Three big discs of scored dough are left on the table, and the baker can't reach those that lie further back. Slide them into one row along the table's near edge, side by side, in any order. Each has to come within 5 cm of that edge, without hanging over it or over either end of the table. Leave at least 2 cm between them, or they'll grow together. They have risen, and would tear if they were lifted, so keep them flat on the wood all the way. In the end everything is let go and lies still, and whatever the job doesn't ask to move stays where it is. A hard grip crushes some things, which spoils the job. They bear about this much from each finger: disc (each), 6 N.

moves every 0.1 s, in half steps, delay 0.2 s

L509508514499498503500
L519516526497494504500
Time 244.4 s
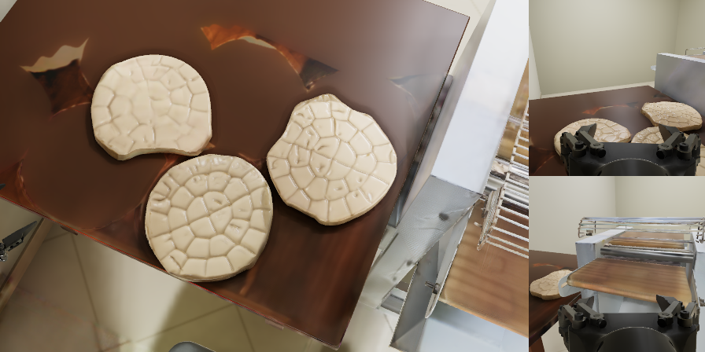C568 R612743243504526596600500496090e531742125 L406740334571524566568499427090e383762213

L531518536495492504500e479484493
L536520538496492506500e472478492
L542532542493494508500
L546534549493492508500
L550532558494488510500
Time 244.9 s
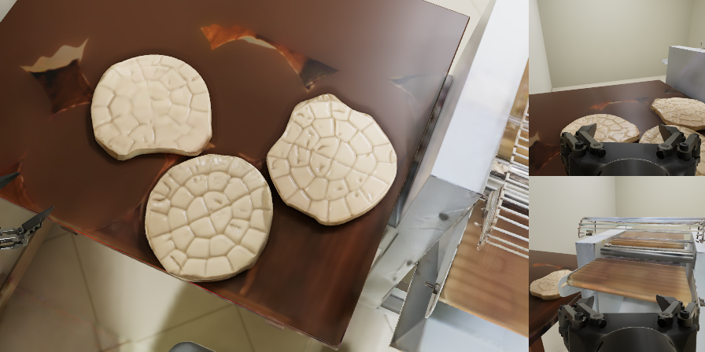C568 R612743243504526596600500496090e531742125 L412746343564530570574500432090e380760214

L556534562492486511500e484502541
L558532561492488511500e425452529
L555532555492490511500
L550546549488488512500
L553546550488486512500
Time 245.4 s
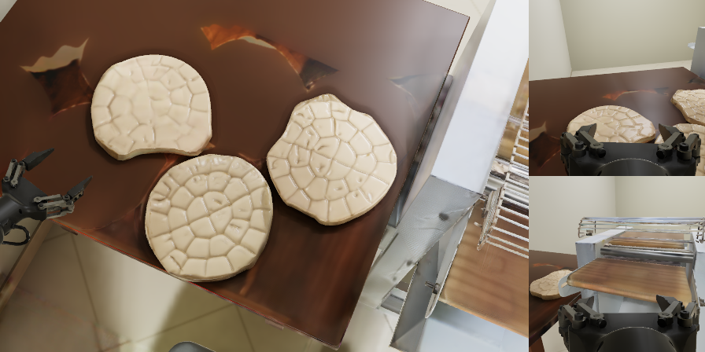C568 R612743243504526596600500496090e531742125 L423754360551539576582503443090e370755225

L555548554487486515500e420412611
L556548557487484515500e443422636
L553544563488482517500
L555544564487480515500
L555540569487480515500e528468660
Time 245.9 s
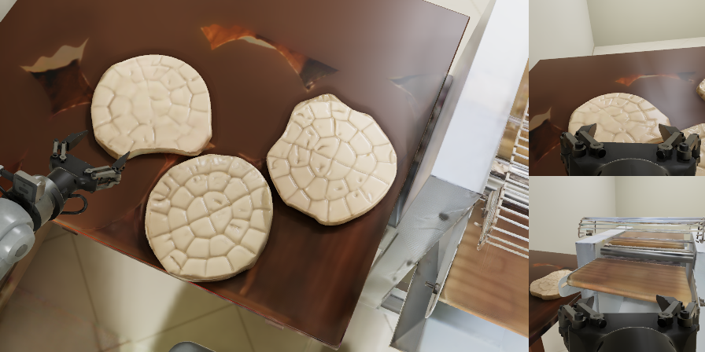C568 R612743243504526596600500496090e531742125 L435765375533553578590507457090e355736251

L555540569488482517500e545474654
L548538572489480519500
L552538571488480517500
L565546584486476518500
L569552602485472520500
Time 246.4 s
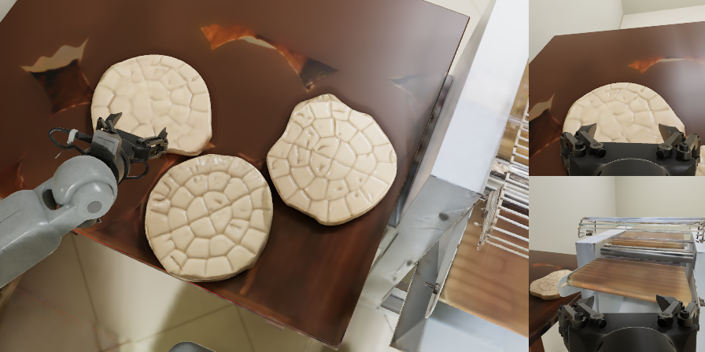C568 R612743243504526596600500496090e531742125 L448776391510565575595516474090e369733287

L573558600485472520500
L557556599488470521500
L543556575487478515500e637482567
L526546559490482511500e605472547
L502520537497488508500
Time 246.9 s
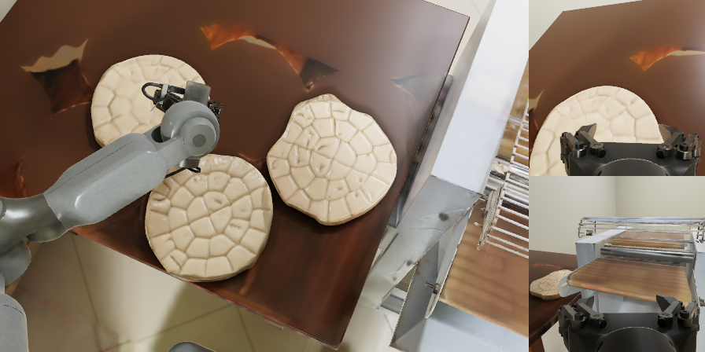C568 R612743243504526596600500496090e531742125 L467790412484573566595529492090e401734312

L499506512
L493500503
L496498502
hold
hold
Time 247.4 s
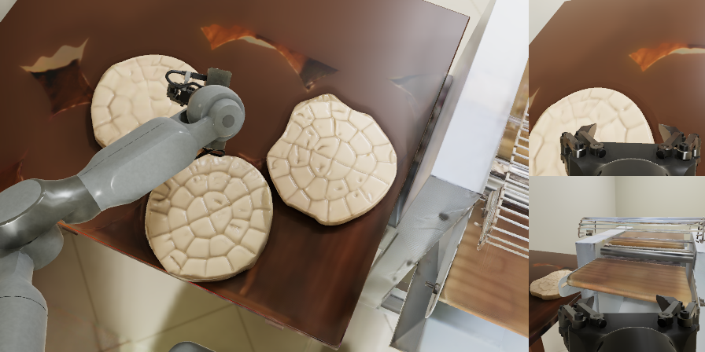C568 R612743243504526596600500496090e531742125 L467793417478574564595532496090e412731317

L496518502
L496538500
L496550495
L498552492e498488505
L496530495e492476511
L485506501
L486494502
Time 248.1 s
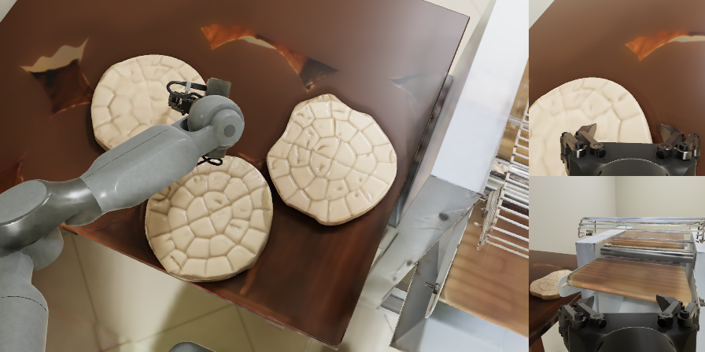C568 R612743243504526596600500496090e531742125 L466802416478574564595532496090e412731317

L495498498
L491500500e485472510
L487498500e481464511
L462492505
L445494502
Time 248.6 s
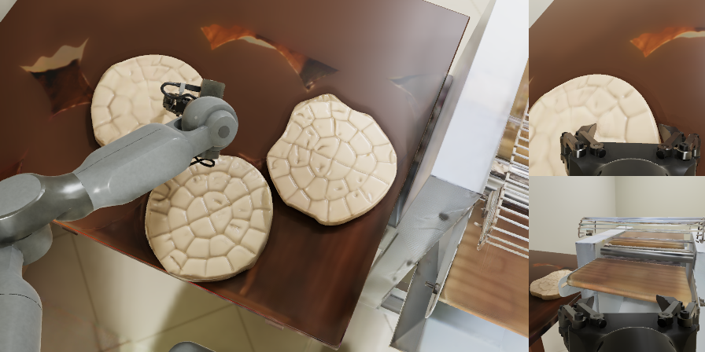C568 R612743243504526596600500496090e531742125 L463802416478574564595531496090e408727318

L426496502
L415496503
L419496501e446472490
L420498501e449468491
L417496502
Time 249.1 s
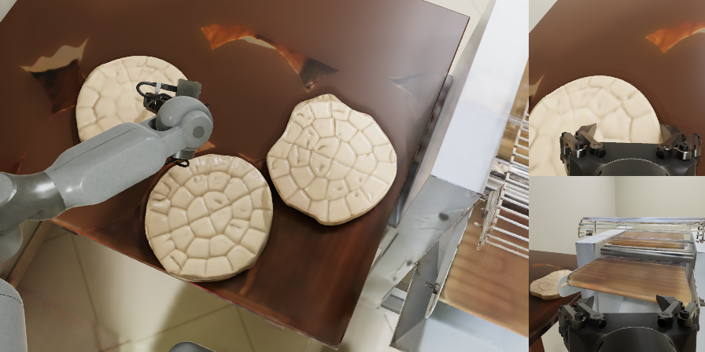C568 R612743243504526596600500496090e531742125 L452802415481575564595529495090e398723316

L412496502
L412496502
L419496501
L420498501
L418498500
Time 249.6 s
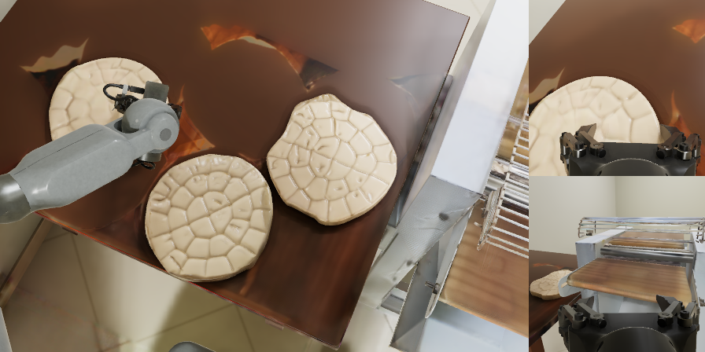C568 R612743243504526596600500496090e531742125 L438801414480574564595530495090e387717313

L413498500e457472481
L413498500e458470482
L418498500501496506500
L423498501501496506500
L441498502
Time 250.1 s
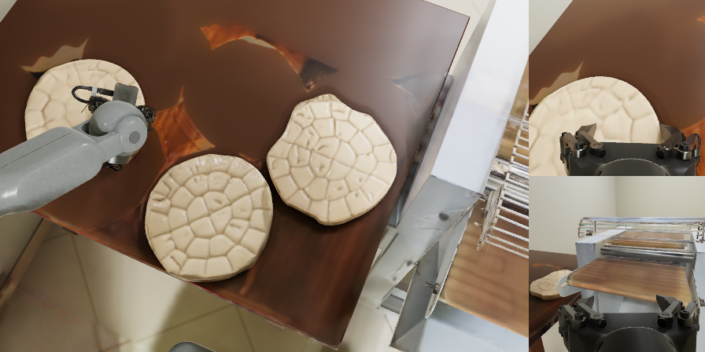C568 R612743243504526596600500496090e531742125 L424801413481574564595529494090e379713310

L454498502500496504500
L492500502
L523500502
L521502503
L515502499e509494509
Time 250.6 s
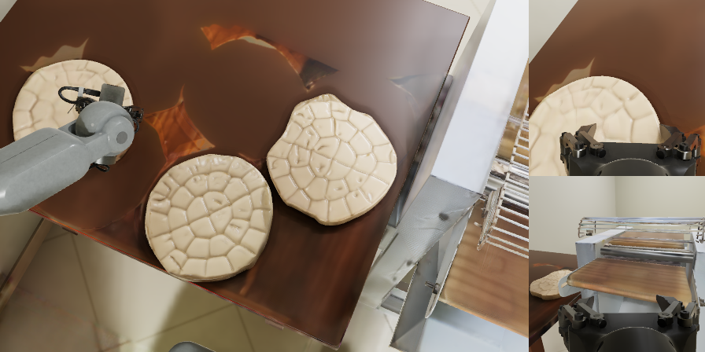C568 R612743243504526596600500496090e531742125 L421801414478574564595532496090e377712308

Le502490504
hold
hold
hold
hold
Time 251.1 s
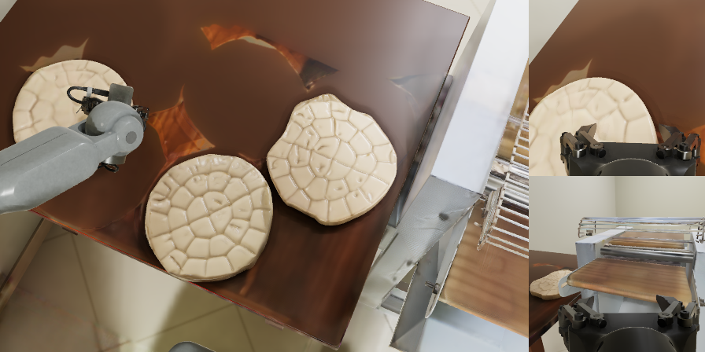C568 R612743243504526596600500496090e531742125 L423801414478574564595531496090e379712310

hold
L500502500500502500500
L499502503500504500500
L486498502
L474498501
L456496501
L445496500
L424496499
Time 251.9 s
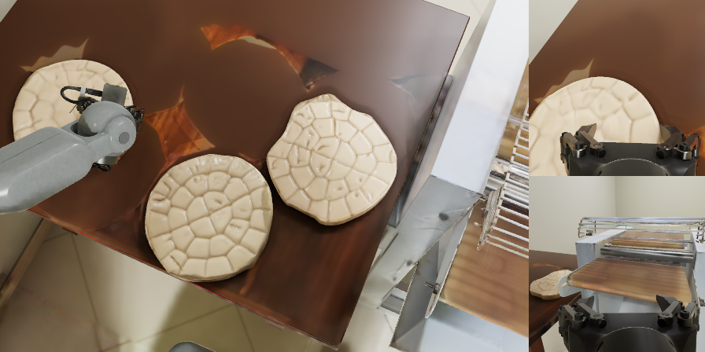C568 R612743243504526596600500496090e531742125 L421802414481574564595530493090e376711308

L410496501501496506500e468476480
L405496501502494508500e470476479
L405496501503494507500
L404496499503496505500
L406496499501496506500
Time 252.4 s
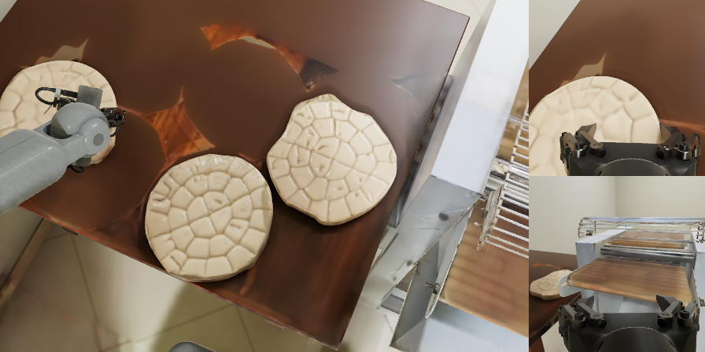C568 R612743243504526596600500496090e531742125 L409802413483575564595529492090e370707304

L408496498501496506500
L411498499501496506500
L402496500501494506500
L400496499501494506500
L404496499502494508500
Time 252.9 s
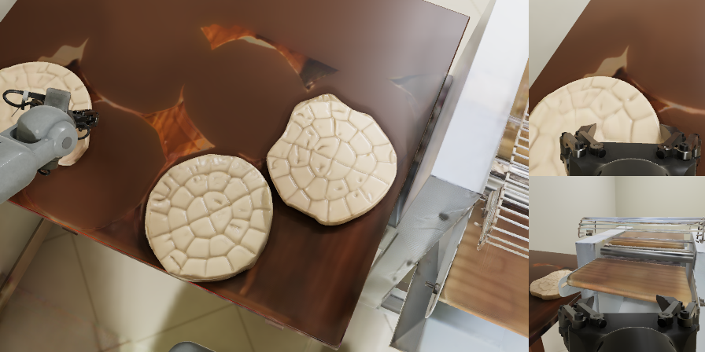C568 R612743243504526596600500496090e531742125 L395801412484575564596528491090e364704298

L411498499502494508500
L433498499501494506500
L446498499501494506500
L483500502501494506500
L512502503501494506500
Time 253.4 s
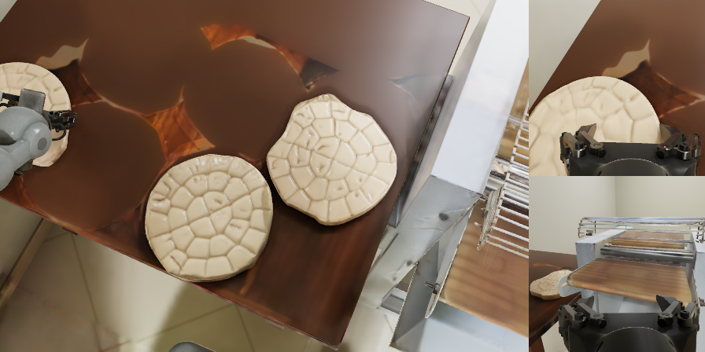C568 R612743243504526596600500496090e531742125 L386801411483575564595529492090e361703296

L511502504501496506500
L506502499
hold
hold
hold
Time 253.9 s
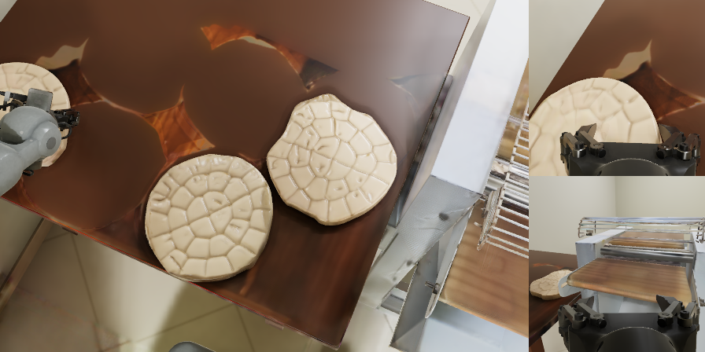C568 R612743243504526596600500496090e531742125 L387801412479573564595532495090e362703297

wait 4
L513470500
L527440500
L569432482503510501500
L600446454502520504500
L624472429500528504500
L630482424500528504500
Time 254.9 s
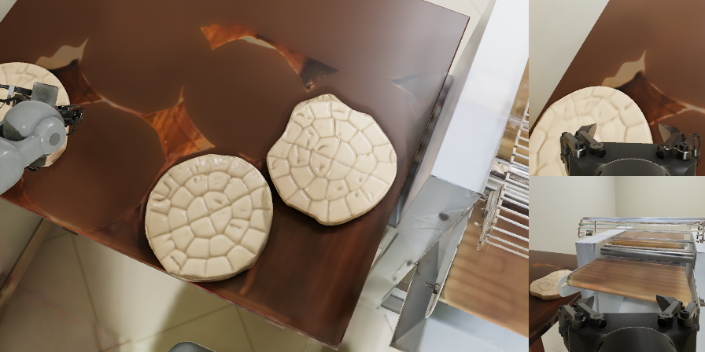C568 R612743243504526596600500496090e531742125 L397792406480574565593534490090e361702296

L629490418501528506500
L631492417499530507500
L630496415498530505500
L628494416498530505500
L627496414499528507500e527526525
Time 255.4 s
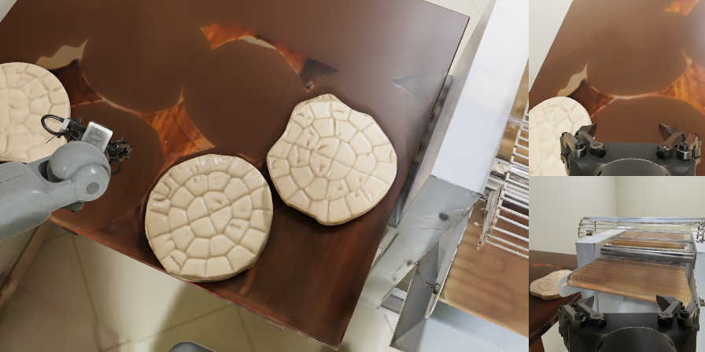C568 R612743243504526596600500496090e531742125 L427788387492573568586540469090e362702296

L628494416501528506500e535530532
L629496413498530505500
L626494415499530507500
L626494415499528507500
L625496413498528505500
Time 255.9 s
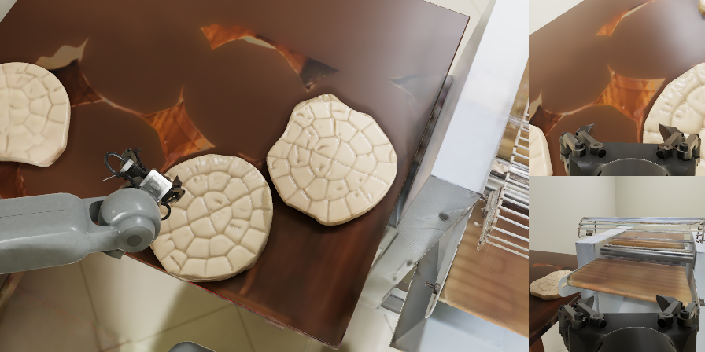C568 R612743243504526596600500496090e531742125 L458786367503572569573545449090e371708305

L624494416498528505500
L623494414499528507500e596510556
L616506422501526506500e600506552
L606516434503524505500
L576530450500518504500
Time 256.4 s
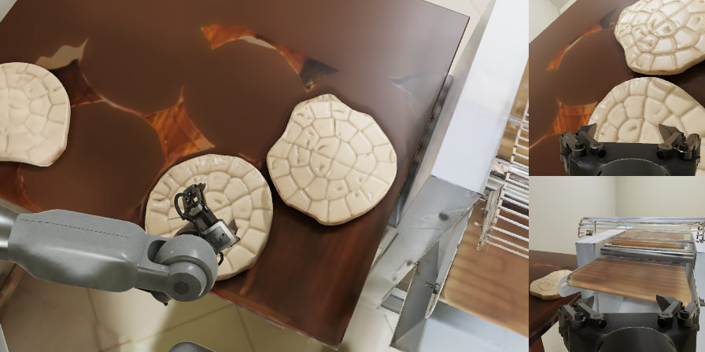C568 R612743243504526596600500496090e531742125 L488785346515573566556549433090e391713316

L557536462499512503500
L527524483499506503500e540490514
L508510494e521480512
L502496508
hold
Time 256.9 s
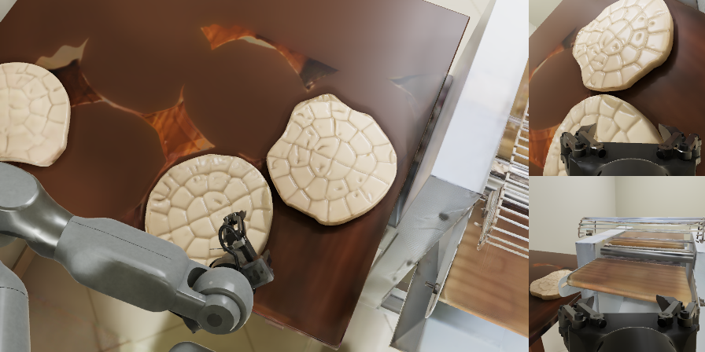C568 R612743243504526596600500496090e531742125 L500791338519574564548550428090e405715321

L504498503
hold
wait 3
L502518499500506500500
L504538498500512500500
L495550498499512503500
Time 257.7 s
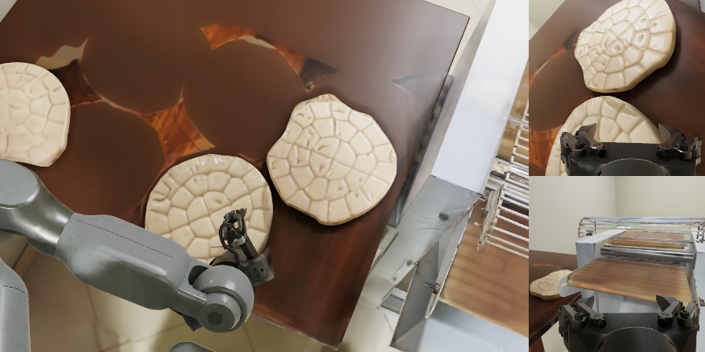C568 R612743243504526596600500496090e531742125 L501791338521573564548550428090e405713322

L492550497499510503500e508476507
L490528503e513460514
L487506511
L489498510
L489500505e509464509
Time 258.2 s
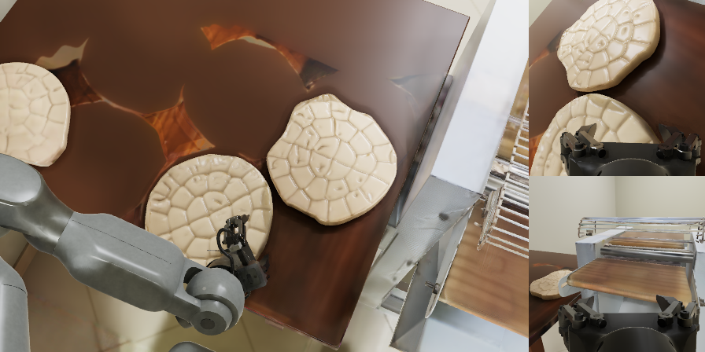C568 R612743243504526596600500496090e531742125 L500800339525574563542550424090e406709323

L491496509e512452512
L488492512
L471496523
L458496533e470456497
L443496547e466450494
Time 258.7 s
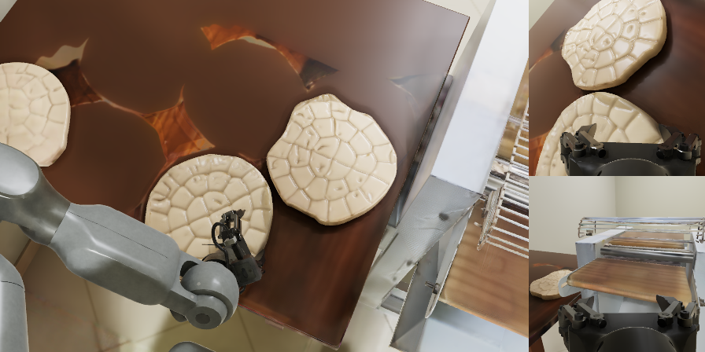C568 R612743243504526596600500496090e531742125 L498799340526574561541549423090e404702324

L436496555506496504500
L436496555505496502500
L440496551
L437494553504496503500e462464485
L437494554506496504500e466462485
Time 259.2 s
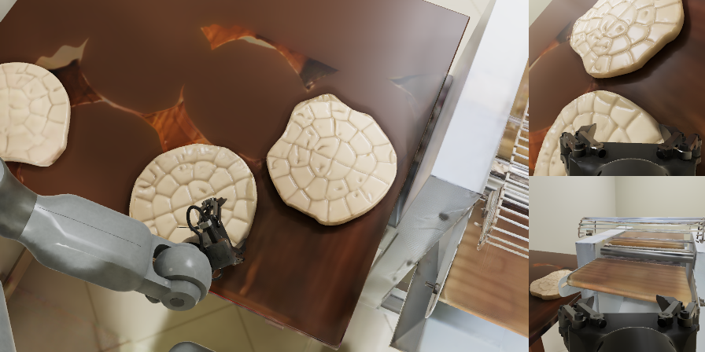C568 R612743243504526596600500496090e531742125 L487800348527575560541548422090e395694321

L436492557506496504500
L438492556505494502500
L438492556505494502500
L438494556505496502500
L435494558506496504500e467476478
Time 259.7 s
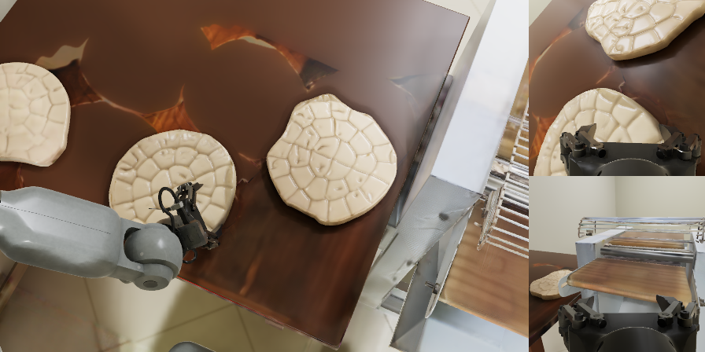C568 R612743243504526596600500496090e531742125 L475800355527575560541548422090e386688317

L433494559506494504500e470476479
L433494559506494504500
L431494560505494502500
L437494554504494503500
L440494551504494505500
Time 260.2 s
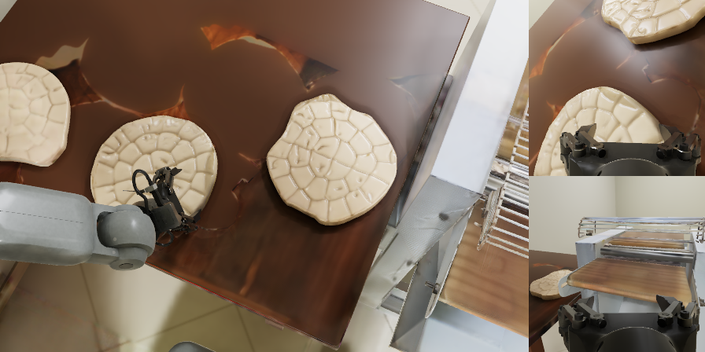C568 R612743243504526596600500496090e531742125 L464799363528575560541548422090e378685312

L457492540506496504500
L466494532506496504500
L499498507505496502500e516494510
L523502487504496503500e531500523
L521500488
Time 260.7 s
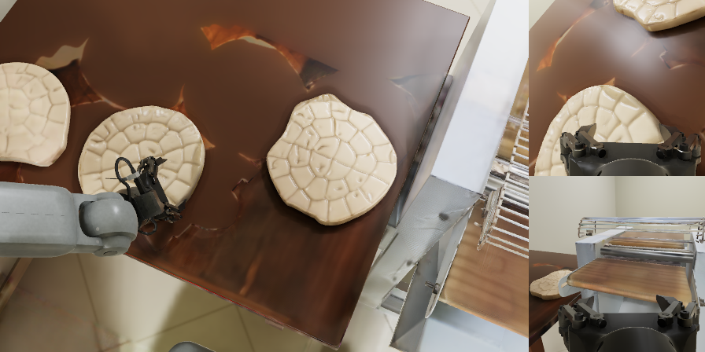C568 R612743243504526596600500496090e531742125 L459799367526574561542548423090e375684309

L509504487
L496504495
L496504495
L498504496
L498504496
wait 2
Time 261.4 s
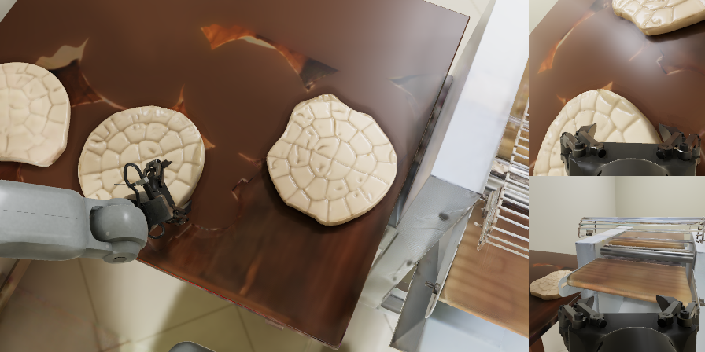C568 R612743243504526596600500496090e531742125 L461799366525574562542550424090e380684313

hold
L513500518500478500500
L529500537500458500500
L543496553502452499500
L532498562503448501500
L521498572503446501500
L513496578504446498500
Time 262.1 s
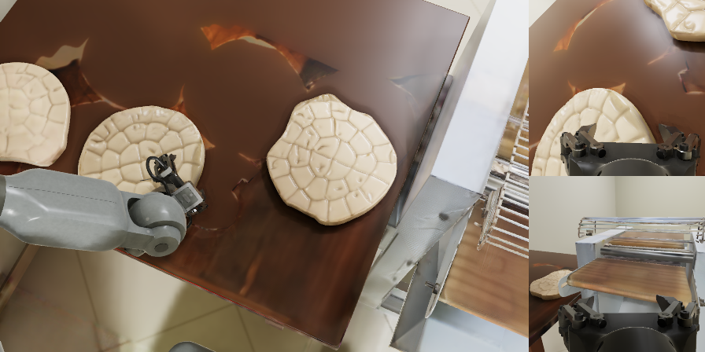C568 R612743243504526596600500496090e531742125 L466800374501575567565550443090e394689320

L500496582504444498500
L494496580502444499500
L480496574503446501500
L466496567504448500500
L458498556504454498500
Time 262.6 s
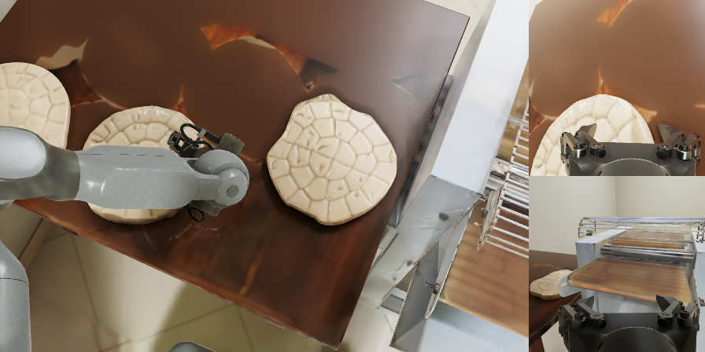C568 R612743243504526596600500496090e531742125 L466800391470574560584550479090e413696326

L459496549502458499500
L466496525503474501500e525494501
L474498506503492501500e504480503
L464498489
L449500478
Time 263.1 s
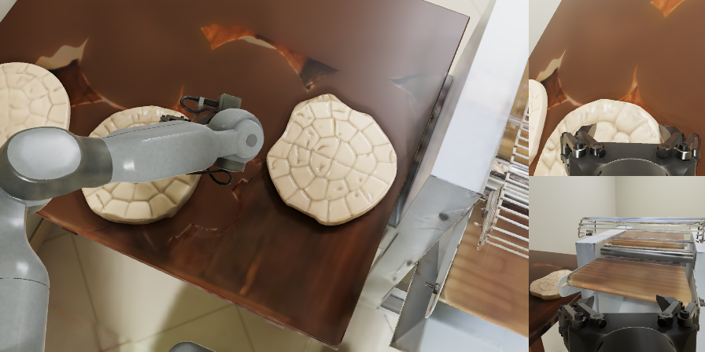C568 R612743243504526596600500496090e531742125 L458800398455574551587550503090e421698327

L452500483
L467500491
L501498506e526482503
L524496517e552486506
L520496519
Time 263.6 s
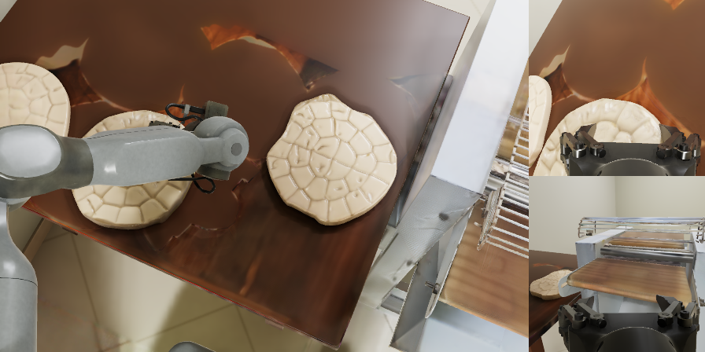C568 R612743243504526596600500496090e531742125 L453800395456574550587550503090e417695327

L508494512
L497498504
hold
hold
L509470509
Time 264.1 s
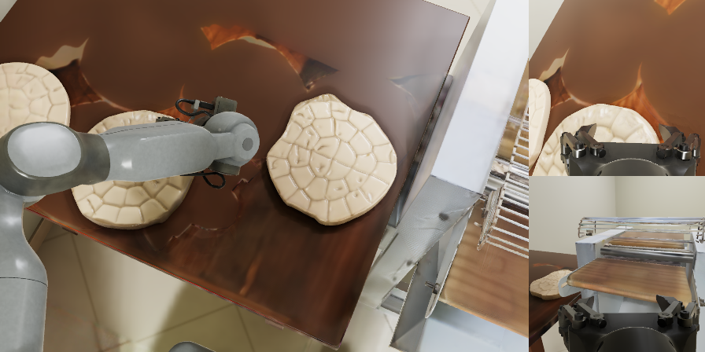C568 R612743243504526596600500496090e531742125 L456800397455574551586551503090e423693327

L521442516
L566432508504512494500
L602444491504524489500
L628474472502536486500
L639490466504540485500
L640498459504540485500
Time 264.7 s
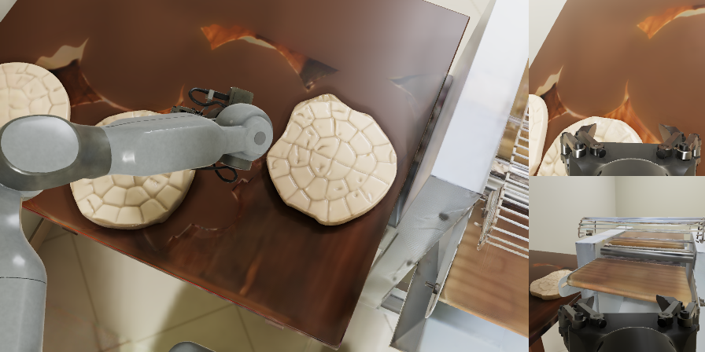C568 R612743243504526596600500496090e531742125 L473788397467575557589545492090e425688327

L642498458503540483500
L639496462503540483500e518518500
L639496462504540485500e518526500
L641502457501540484500
L641502457501540484500
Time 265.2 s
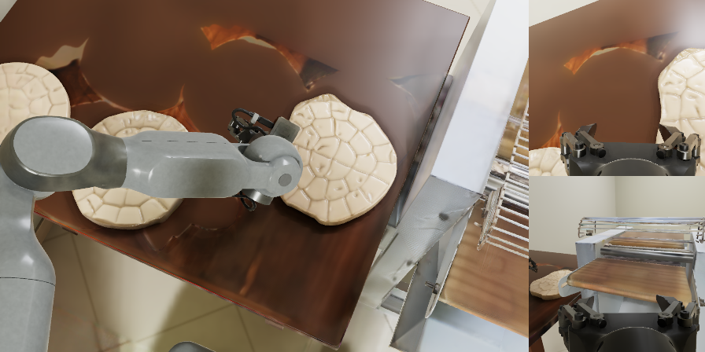C568 R612743243504526596600500496090e531742125 L508788388499575566586534462090e430689327

L635500462504538485500
L635502462504538485500e531538496
L631502464504538485500e530546497
L627504464502536486500
L608514470501530488500
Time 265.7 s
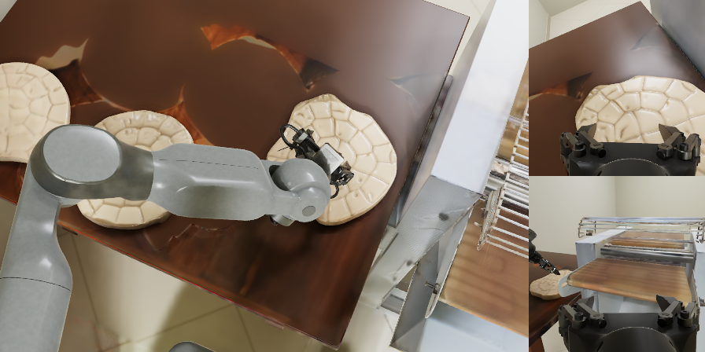C568 R612743243504526596600500496090e531742125 L543788378533571562571525434090e439695327

L587526478502524490500
L555532489502516495500e522546491
L538528491503510496500e514544491
L519514498
L510504497
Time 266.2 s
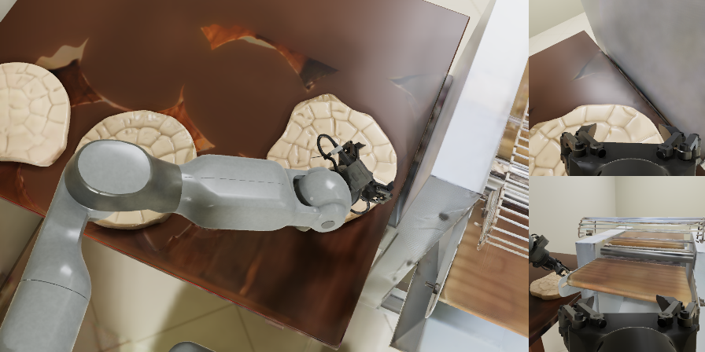C568 R612743243504526596600500496090e531742125 L563793372550567555558521421090e446702325

L504496503
L504498500
L504498500
hold
hold
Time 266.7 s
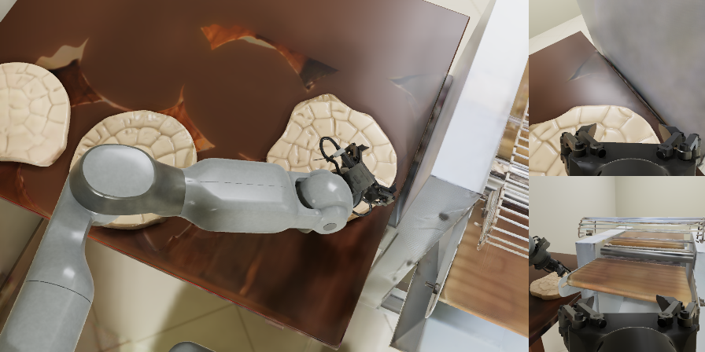C568 R612743243504526596600500496090e531742125 L564794372550567555558521421090e448704324

hold
L507506501502510517500
L515514504504518536500
L515514513507510528500
L506522517507500514500
L492536511502496508500
L494536501500496504500
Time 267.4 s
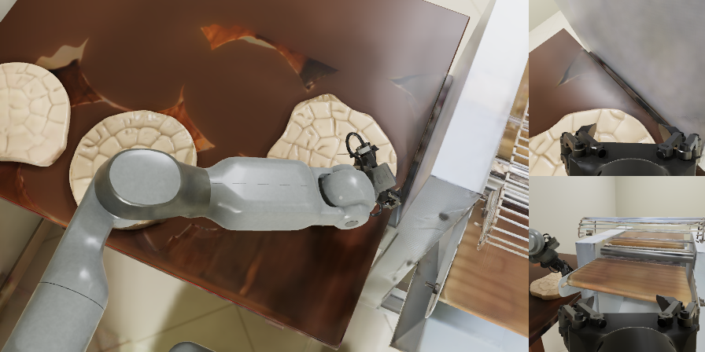C568 R612743243504526596600500496090e531742125 L567798372542574553547532418090e456703322

L487518504501484502500
L481508502500476500500
L485500496499476498500
L485500496500478500500
L486500498500482500500
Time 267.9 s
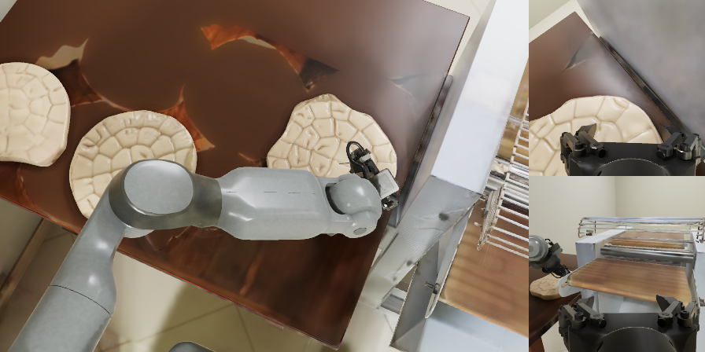C568 R612743243504526596600500496090e531742125 L563802373533574558558533425090e459707320

L483498506501484497500
L463498524501490497500
L448500536
L432498548
L419498559503496505500
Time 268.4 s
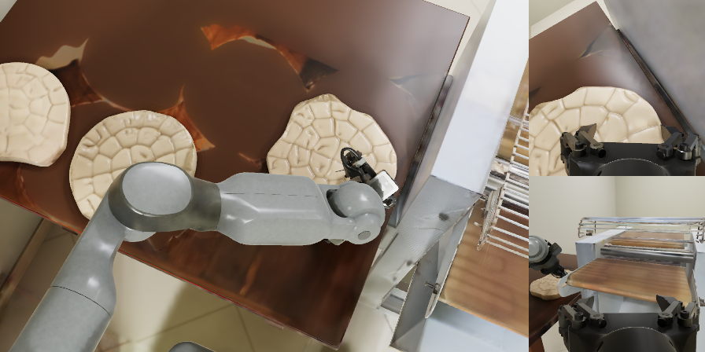C568 R612743243504526596600500496090e531742125 L560802373530574560565530430090e457708321

L425496556505494506500
L435494549504496505500
L455494535504498505500
L465496533504496503500
L498496505504496503500
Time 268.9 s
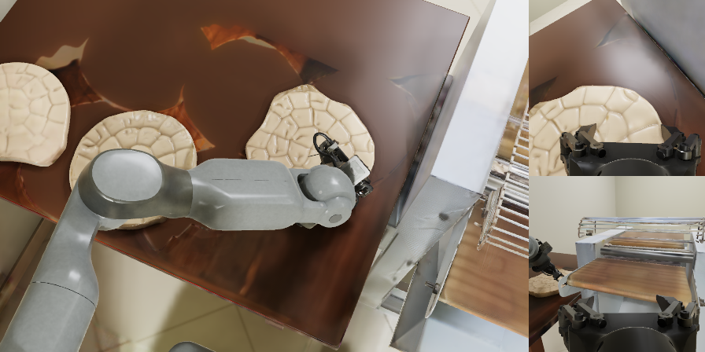C568 R612743243504526596600500496090e531742125 L548802380529575560565530430090e449707324

L522498485504496503500
L521500488
L509504491
L494502505
L495500503
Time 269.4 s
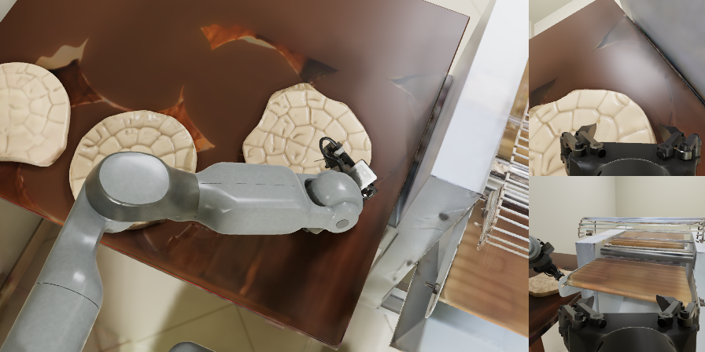C568 R612743243504526596600500496090e531742125 L551802379528574562566532432090e451707323

L496500502
hold
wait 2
L519500517504482498500
L539498535507466497500
L524500542505464493500
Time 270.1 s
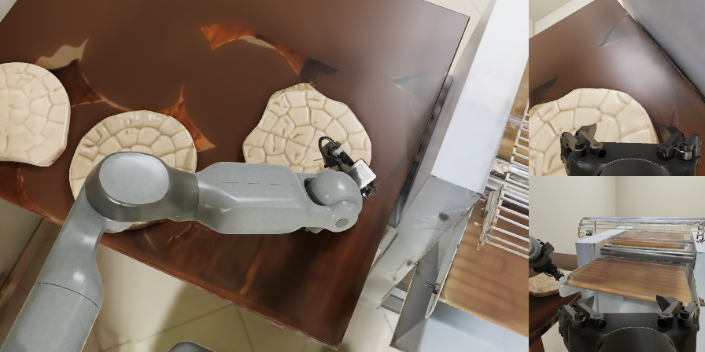C568 R612743243504526596600500496090e531742125 L551802381524573564569533436090e454709322

L485502556506464495500
L462502549498474501500
L475504517487488506500
L457498512491486504500
L433498517498478501500
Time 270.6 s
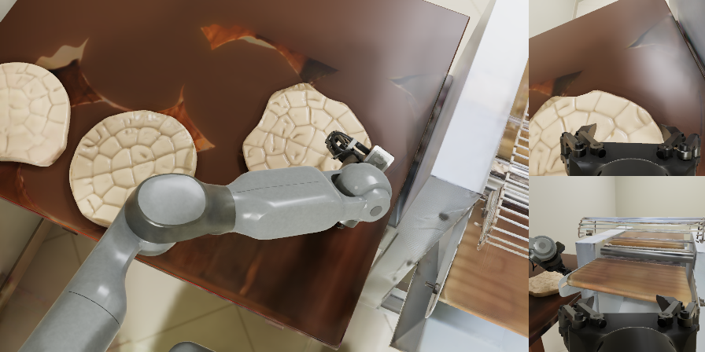C568 R612743243504526596600500496090e531742125 L551802388509574567582532453090e463714317

L415500521503474501500
L412500520504474503500
L419500517504484503500
L421500516502492504500
L425500519502496504500
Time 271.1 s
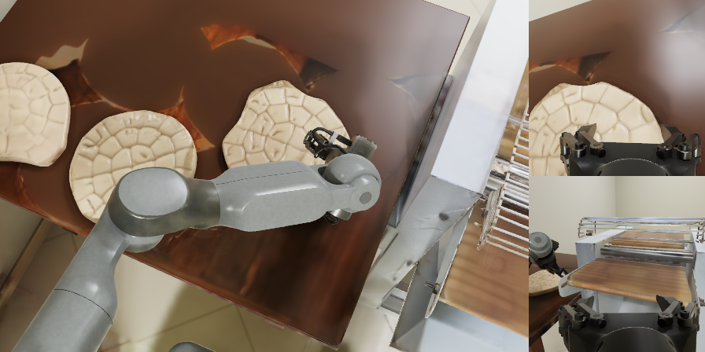C568 R612743243504526596600500496090e531742125 L537802390499574567589531467090e456715320

L430498520
L452498516
L468496516
L506496504
L532496493
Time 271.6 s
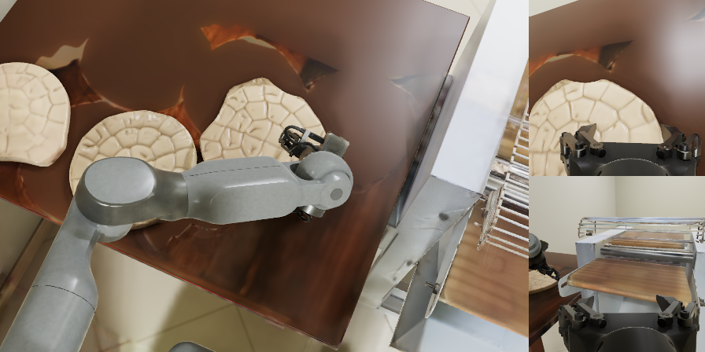C568 R612743243504526596600500496090e531742125 L526802391498575566589531467090e447715322

L530498492
L514504493
L496502502
hold
hold
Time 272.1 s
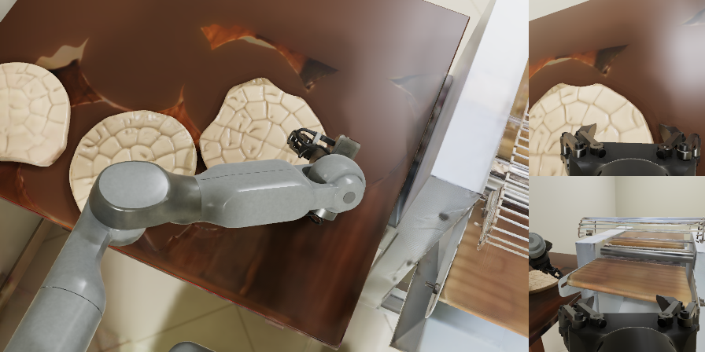C568 R612743243504526596600500496090e531742125 L530801390496574568589533469090e451714321

hold
L512476497
L522450496
L507434523494508487500
L480438547489518477500
L435456578483522468500
L434472576480528463500
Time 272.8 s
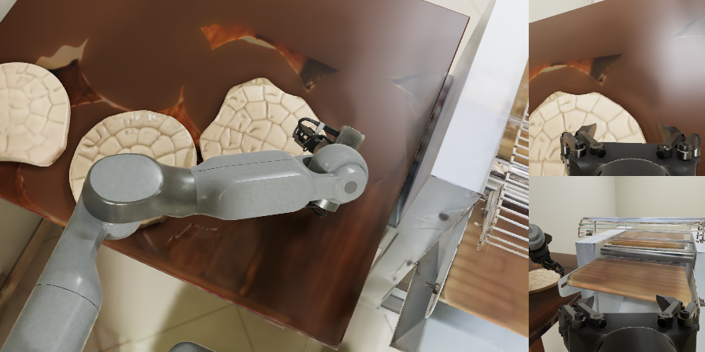C568 R612743243504526596600500496090e531742125 L530793394506577563589524462090e444710323

L428482577482526467500
L431484573483524470500
L439490567483520473500
L432494570484516476500e480478501
L438498565487516477500e506486504
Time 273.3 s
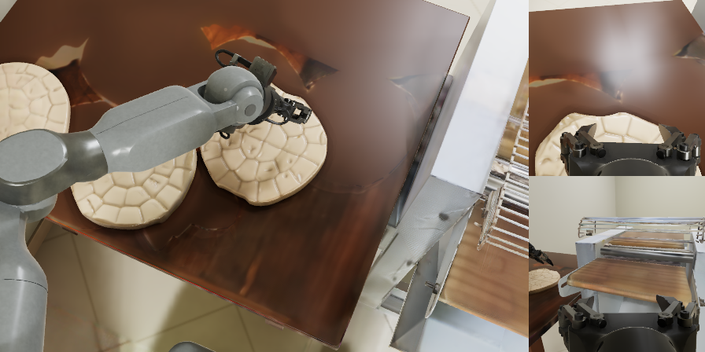C568 R612743243504526596600500496090e531742125 L516789410544580542579489439090e420704326

L438498570490516478500
L450518557492510484500
L455542548496504491500
L472534525
L482512518
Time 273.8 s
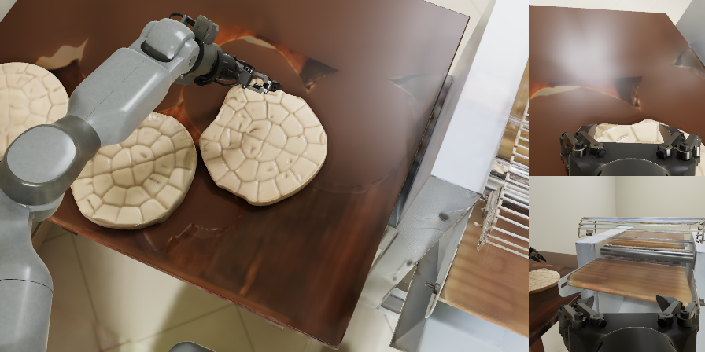C568 R612743243504526596600500496090e531742125 L506792421563573526565468431090e424705327

L495496509
L503498501
L504498500
hold
hold
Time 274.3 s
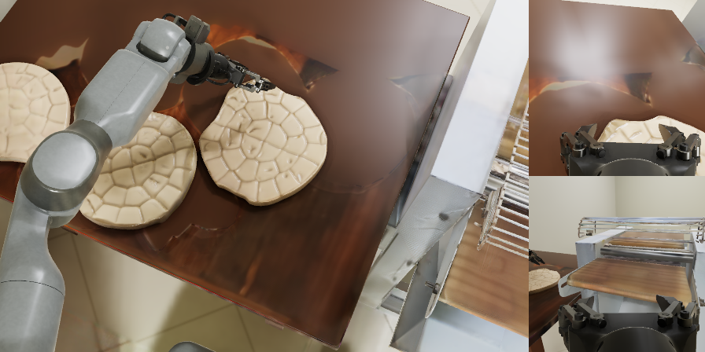C568 R612743243504526596600500496090e531742125 L503794423562574526566468432090e428709326

hold
hold
L500518500501500497500
L499536498502496495500
L495552494500494496500
L497548490499496494500
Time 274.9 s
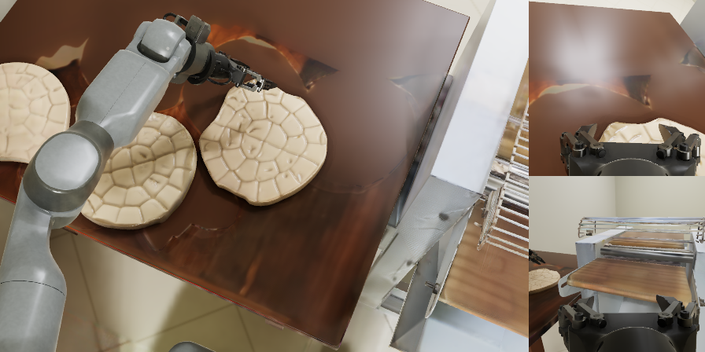C568 R612743243504526596600500496090e531742125 L504796424563572528566469432090e429710326

L498528492500500496500
L498512487499504498500
L498502487500506500500
L497500488500506500500
L503498488500506500500
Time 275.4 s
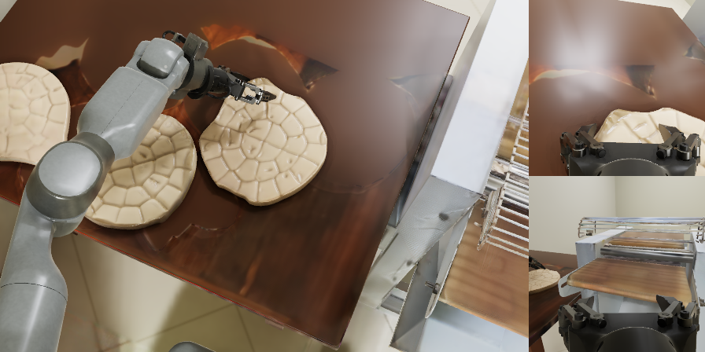C568 R612743243504526596600500496090e531742125 L504802421565570527565467431090e428714325

L506498486498506501500
L513500463498516501500
L518502440496524502500
L524504424494526501500
L529504417494524501500
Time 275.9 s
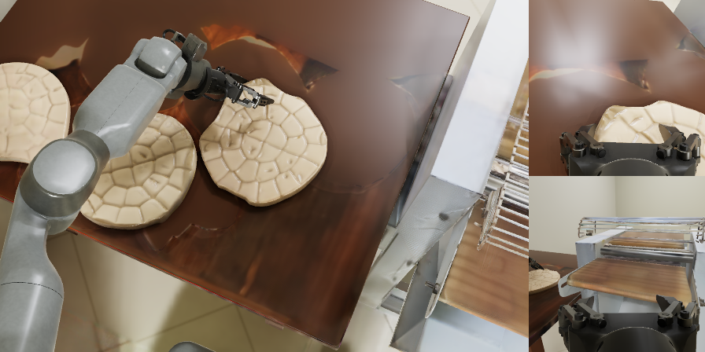C568 R612743243504526596600500496090e531742125 L503801417566572522559469425090e425712325

L531504416494516501500
L532504418492510502500
L534504415489506501500
L538504413491506500500
L537502411491506500500
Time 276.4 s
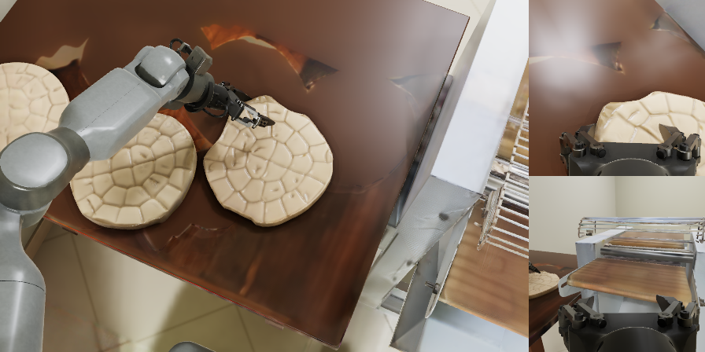C568 R612743243504526596600500496090e531742125 L505801404565574516554470421090e415707325

L535502410491506500500
L535502410490506503500
L534500413490504503500e485478501
L533500420491504500500e491476500
L527500427493506499500
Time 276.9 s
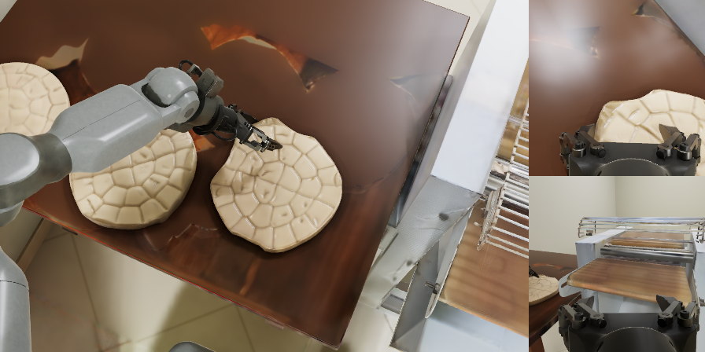C568 R612743243504526596600500496090e531742125 L509802390562577514555469422090e408703325

L520502448496504500500
L517502461495504498500
L504500494496504495500
L493498521496504495500e522494505
L493502523e520492506
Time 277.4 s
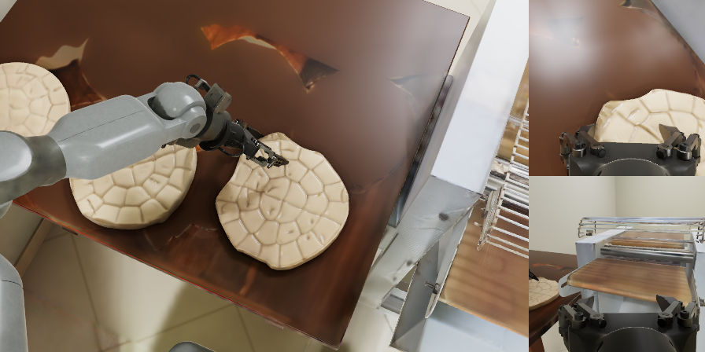C568 R612743243504526596600500496090e531742125 L511801383563577511553468422090e407700325

L493500519
L497498504
hold
hold
hold
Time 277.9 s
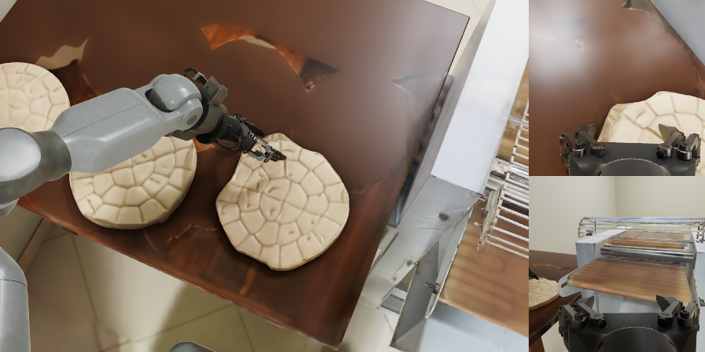C568 R612743243504526596600500496090e531742125 L510802386564576510552467421090e410700325

hold
L514500502502510495500
L528502502505520491500
L522508494505512496500
L507510483
L511506457
L517502443
L520500426
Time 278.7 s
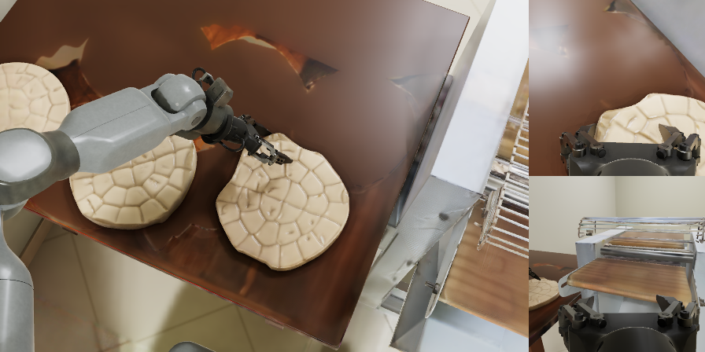C568 R612743243504526596600500496090e531742125 L514802384567574508546468417090e411701325

L525500413495506498500
L526500407495506498500
L526500410495506498500
L525500417494506496500
L522500425494506496500
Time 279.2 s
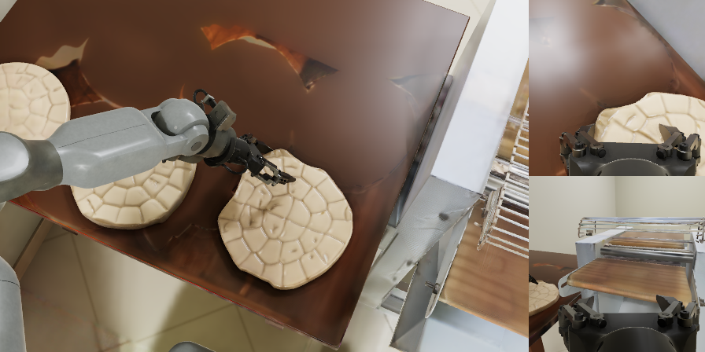C568 R612743243504526596600500496090e531742125 L516802372566574510547470417090e404699324

L518500445495504498500
L513502458495504498500
L504500494495504498500
L494500525
L495502527
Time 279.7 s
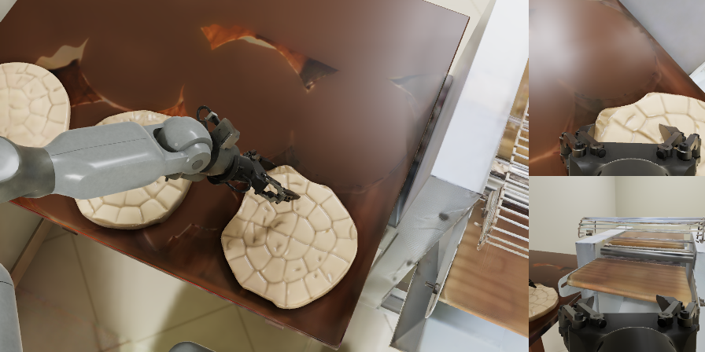C568 R612743243504526596600500496090e531742125 L517802365567574507545467417090e402699324

L493506517
L497506499
L500506496
L500506496
L500506496
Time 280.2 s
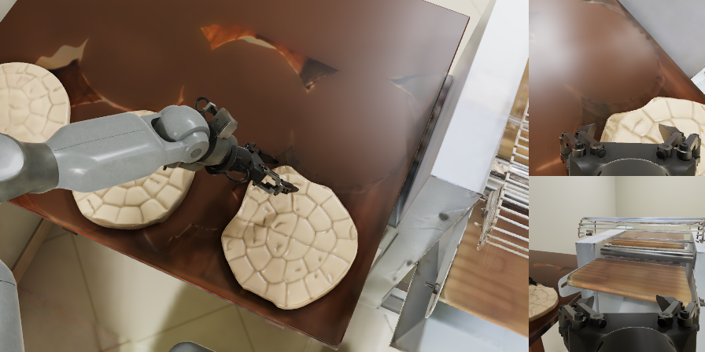C568 R612743243504526596600500496090e531742125 L517801368568573506544466417090e404699324

L499504498
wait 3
L497470512
L496442524
L488400521508494498500
L478382504511486499500
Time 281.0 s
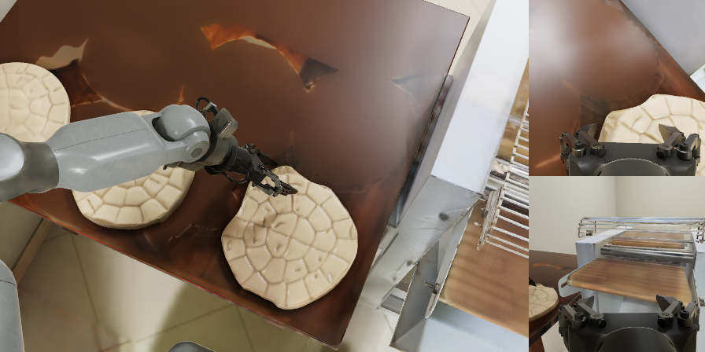C568 R612743243504526596600500496090e531742125 L516798369567574505544466417090e400697323

L469376477513484498500
L469376464514482498500
L475400461510486497500
L485420465508490498500
L491458482504496500500
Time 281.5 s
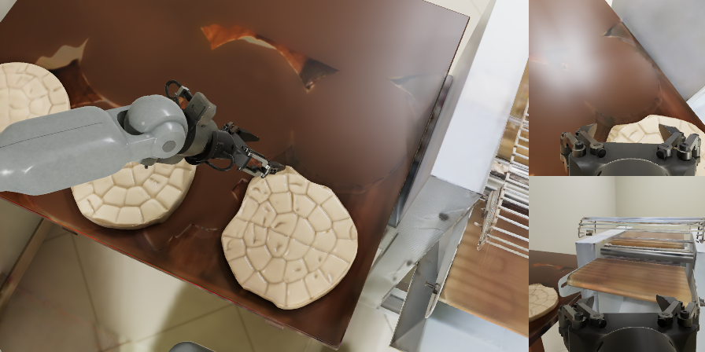C568 R612743243504526596600500496090e531742125 L507771368564573524557475422090e386687317

L500482491
L502496499
L501496502
L501496502
L501496502
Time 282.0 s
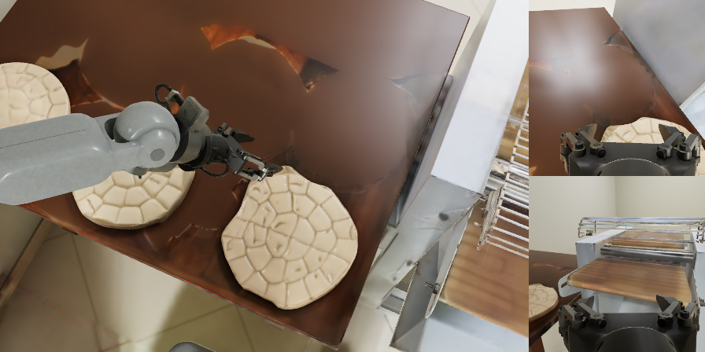C568 R612743243504526596600500496090e531742125 L506766366564573526558477422090e381685314

hold
hold
hold
hold
hold
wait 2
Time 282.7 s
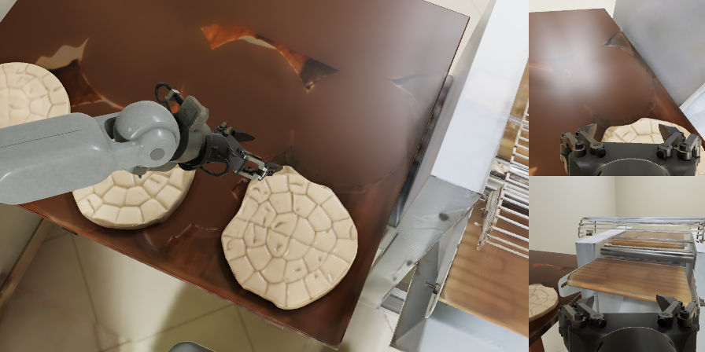C568 R612743243504526596600500496090e531742125 L506766366564573526558477422090e381685314

hold
hold
hold
hold
hold
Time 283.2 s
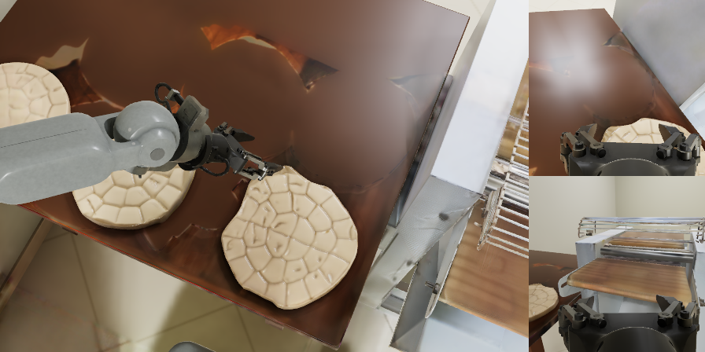C568 R612743243504526596600500496090e531742125 L506766366564573526558477422090e381685314

hold
hold
hold
hold
hold
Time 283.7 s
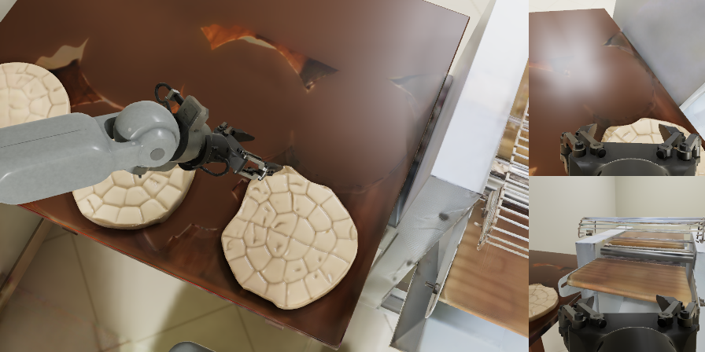C568 R612743243504526596600500496090e531742125 L506766366564573526558477422090e381685314

done
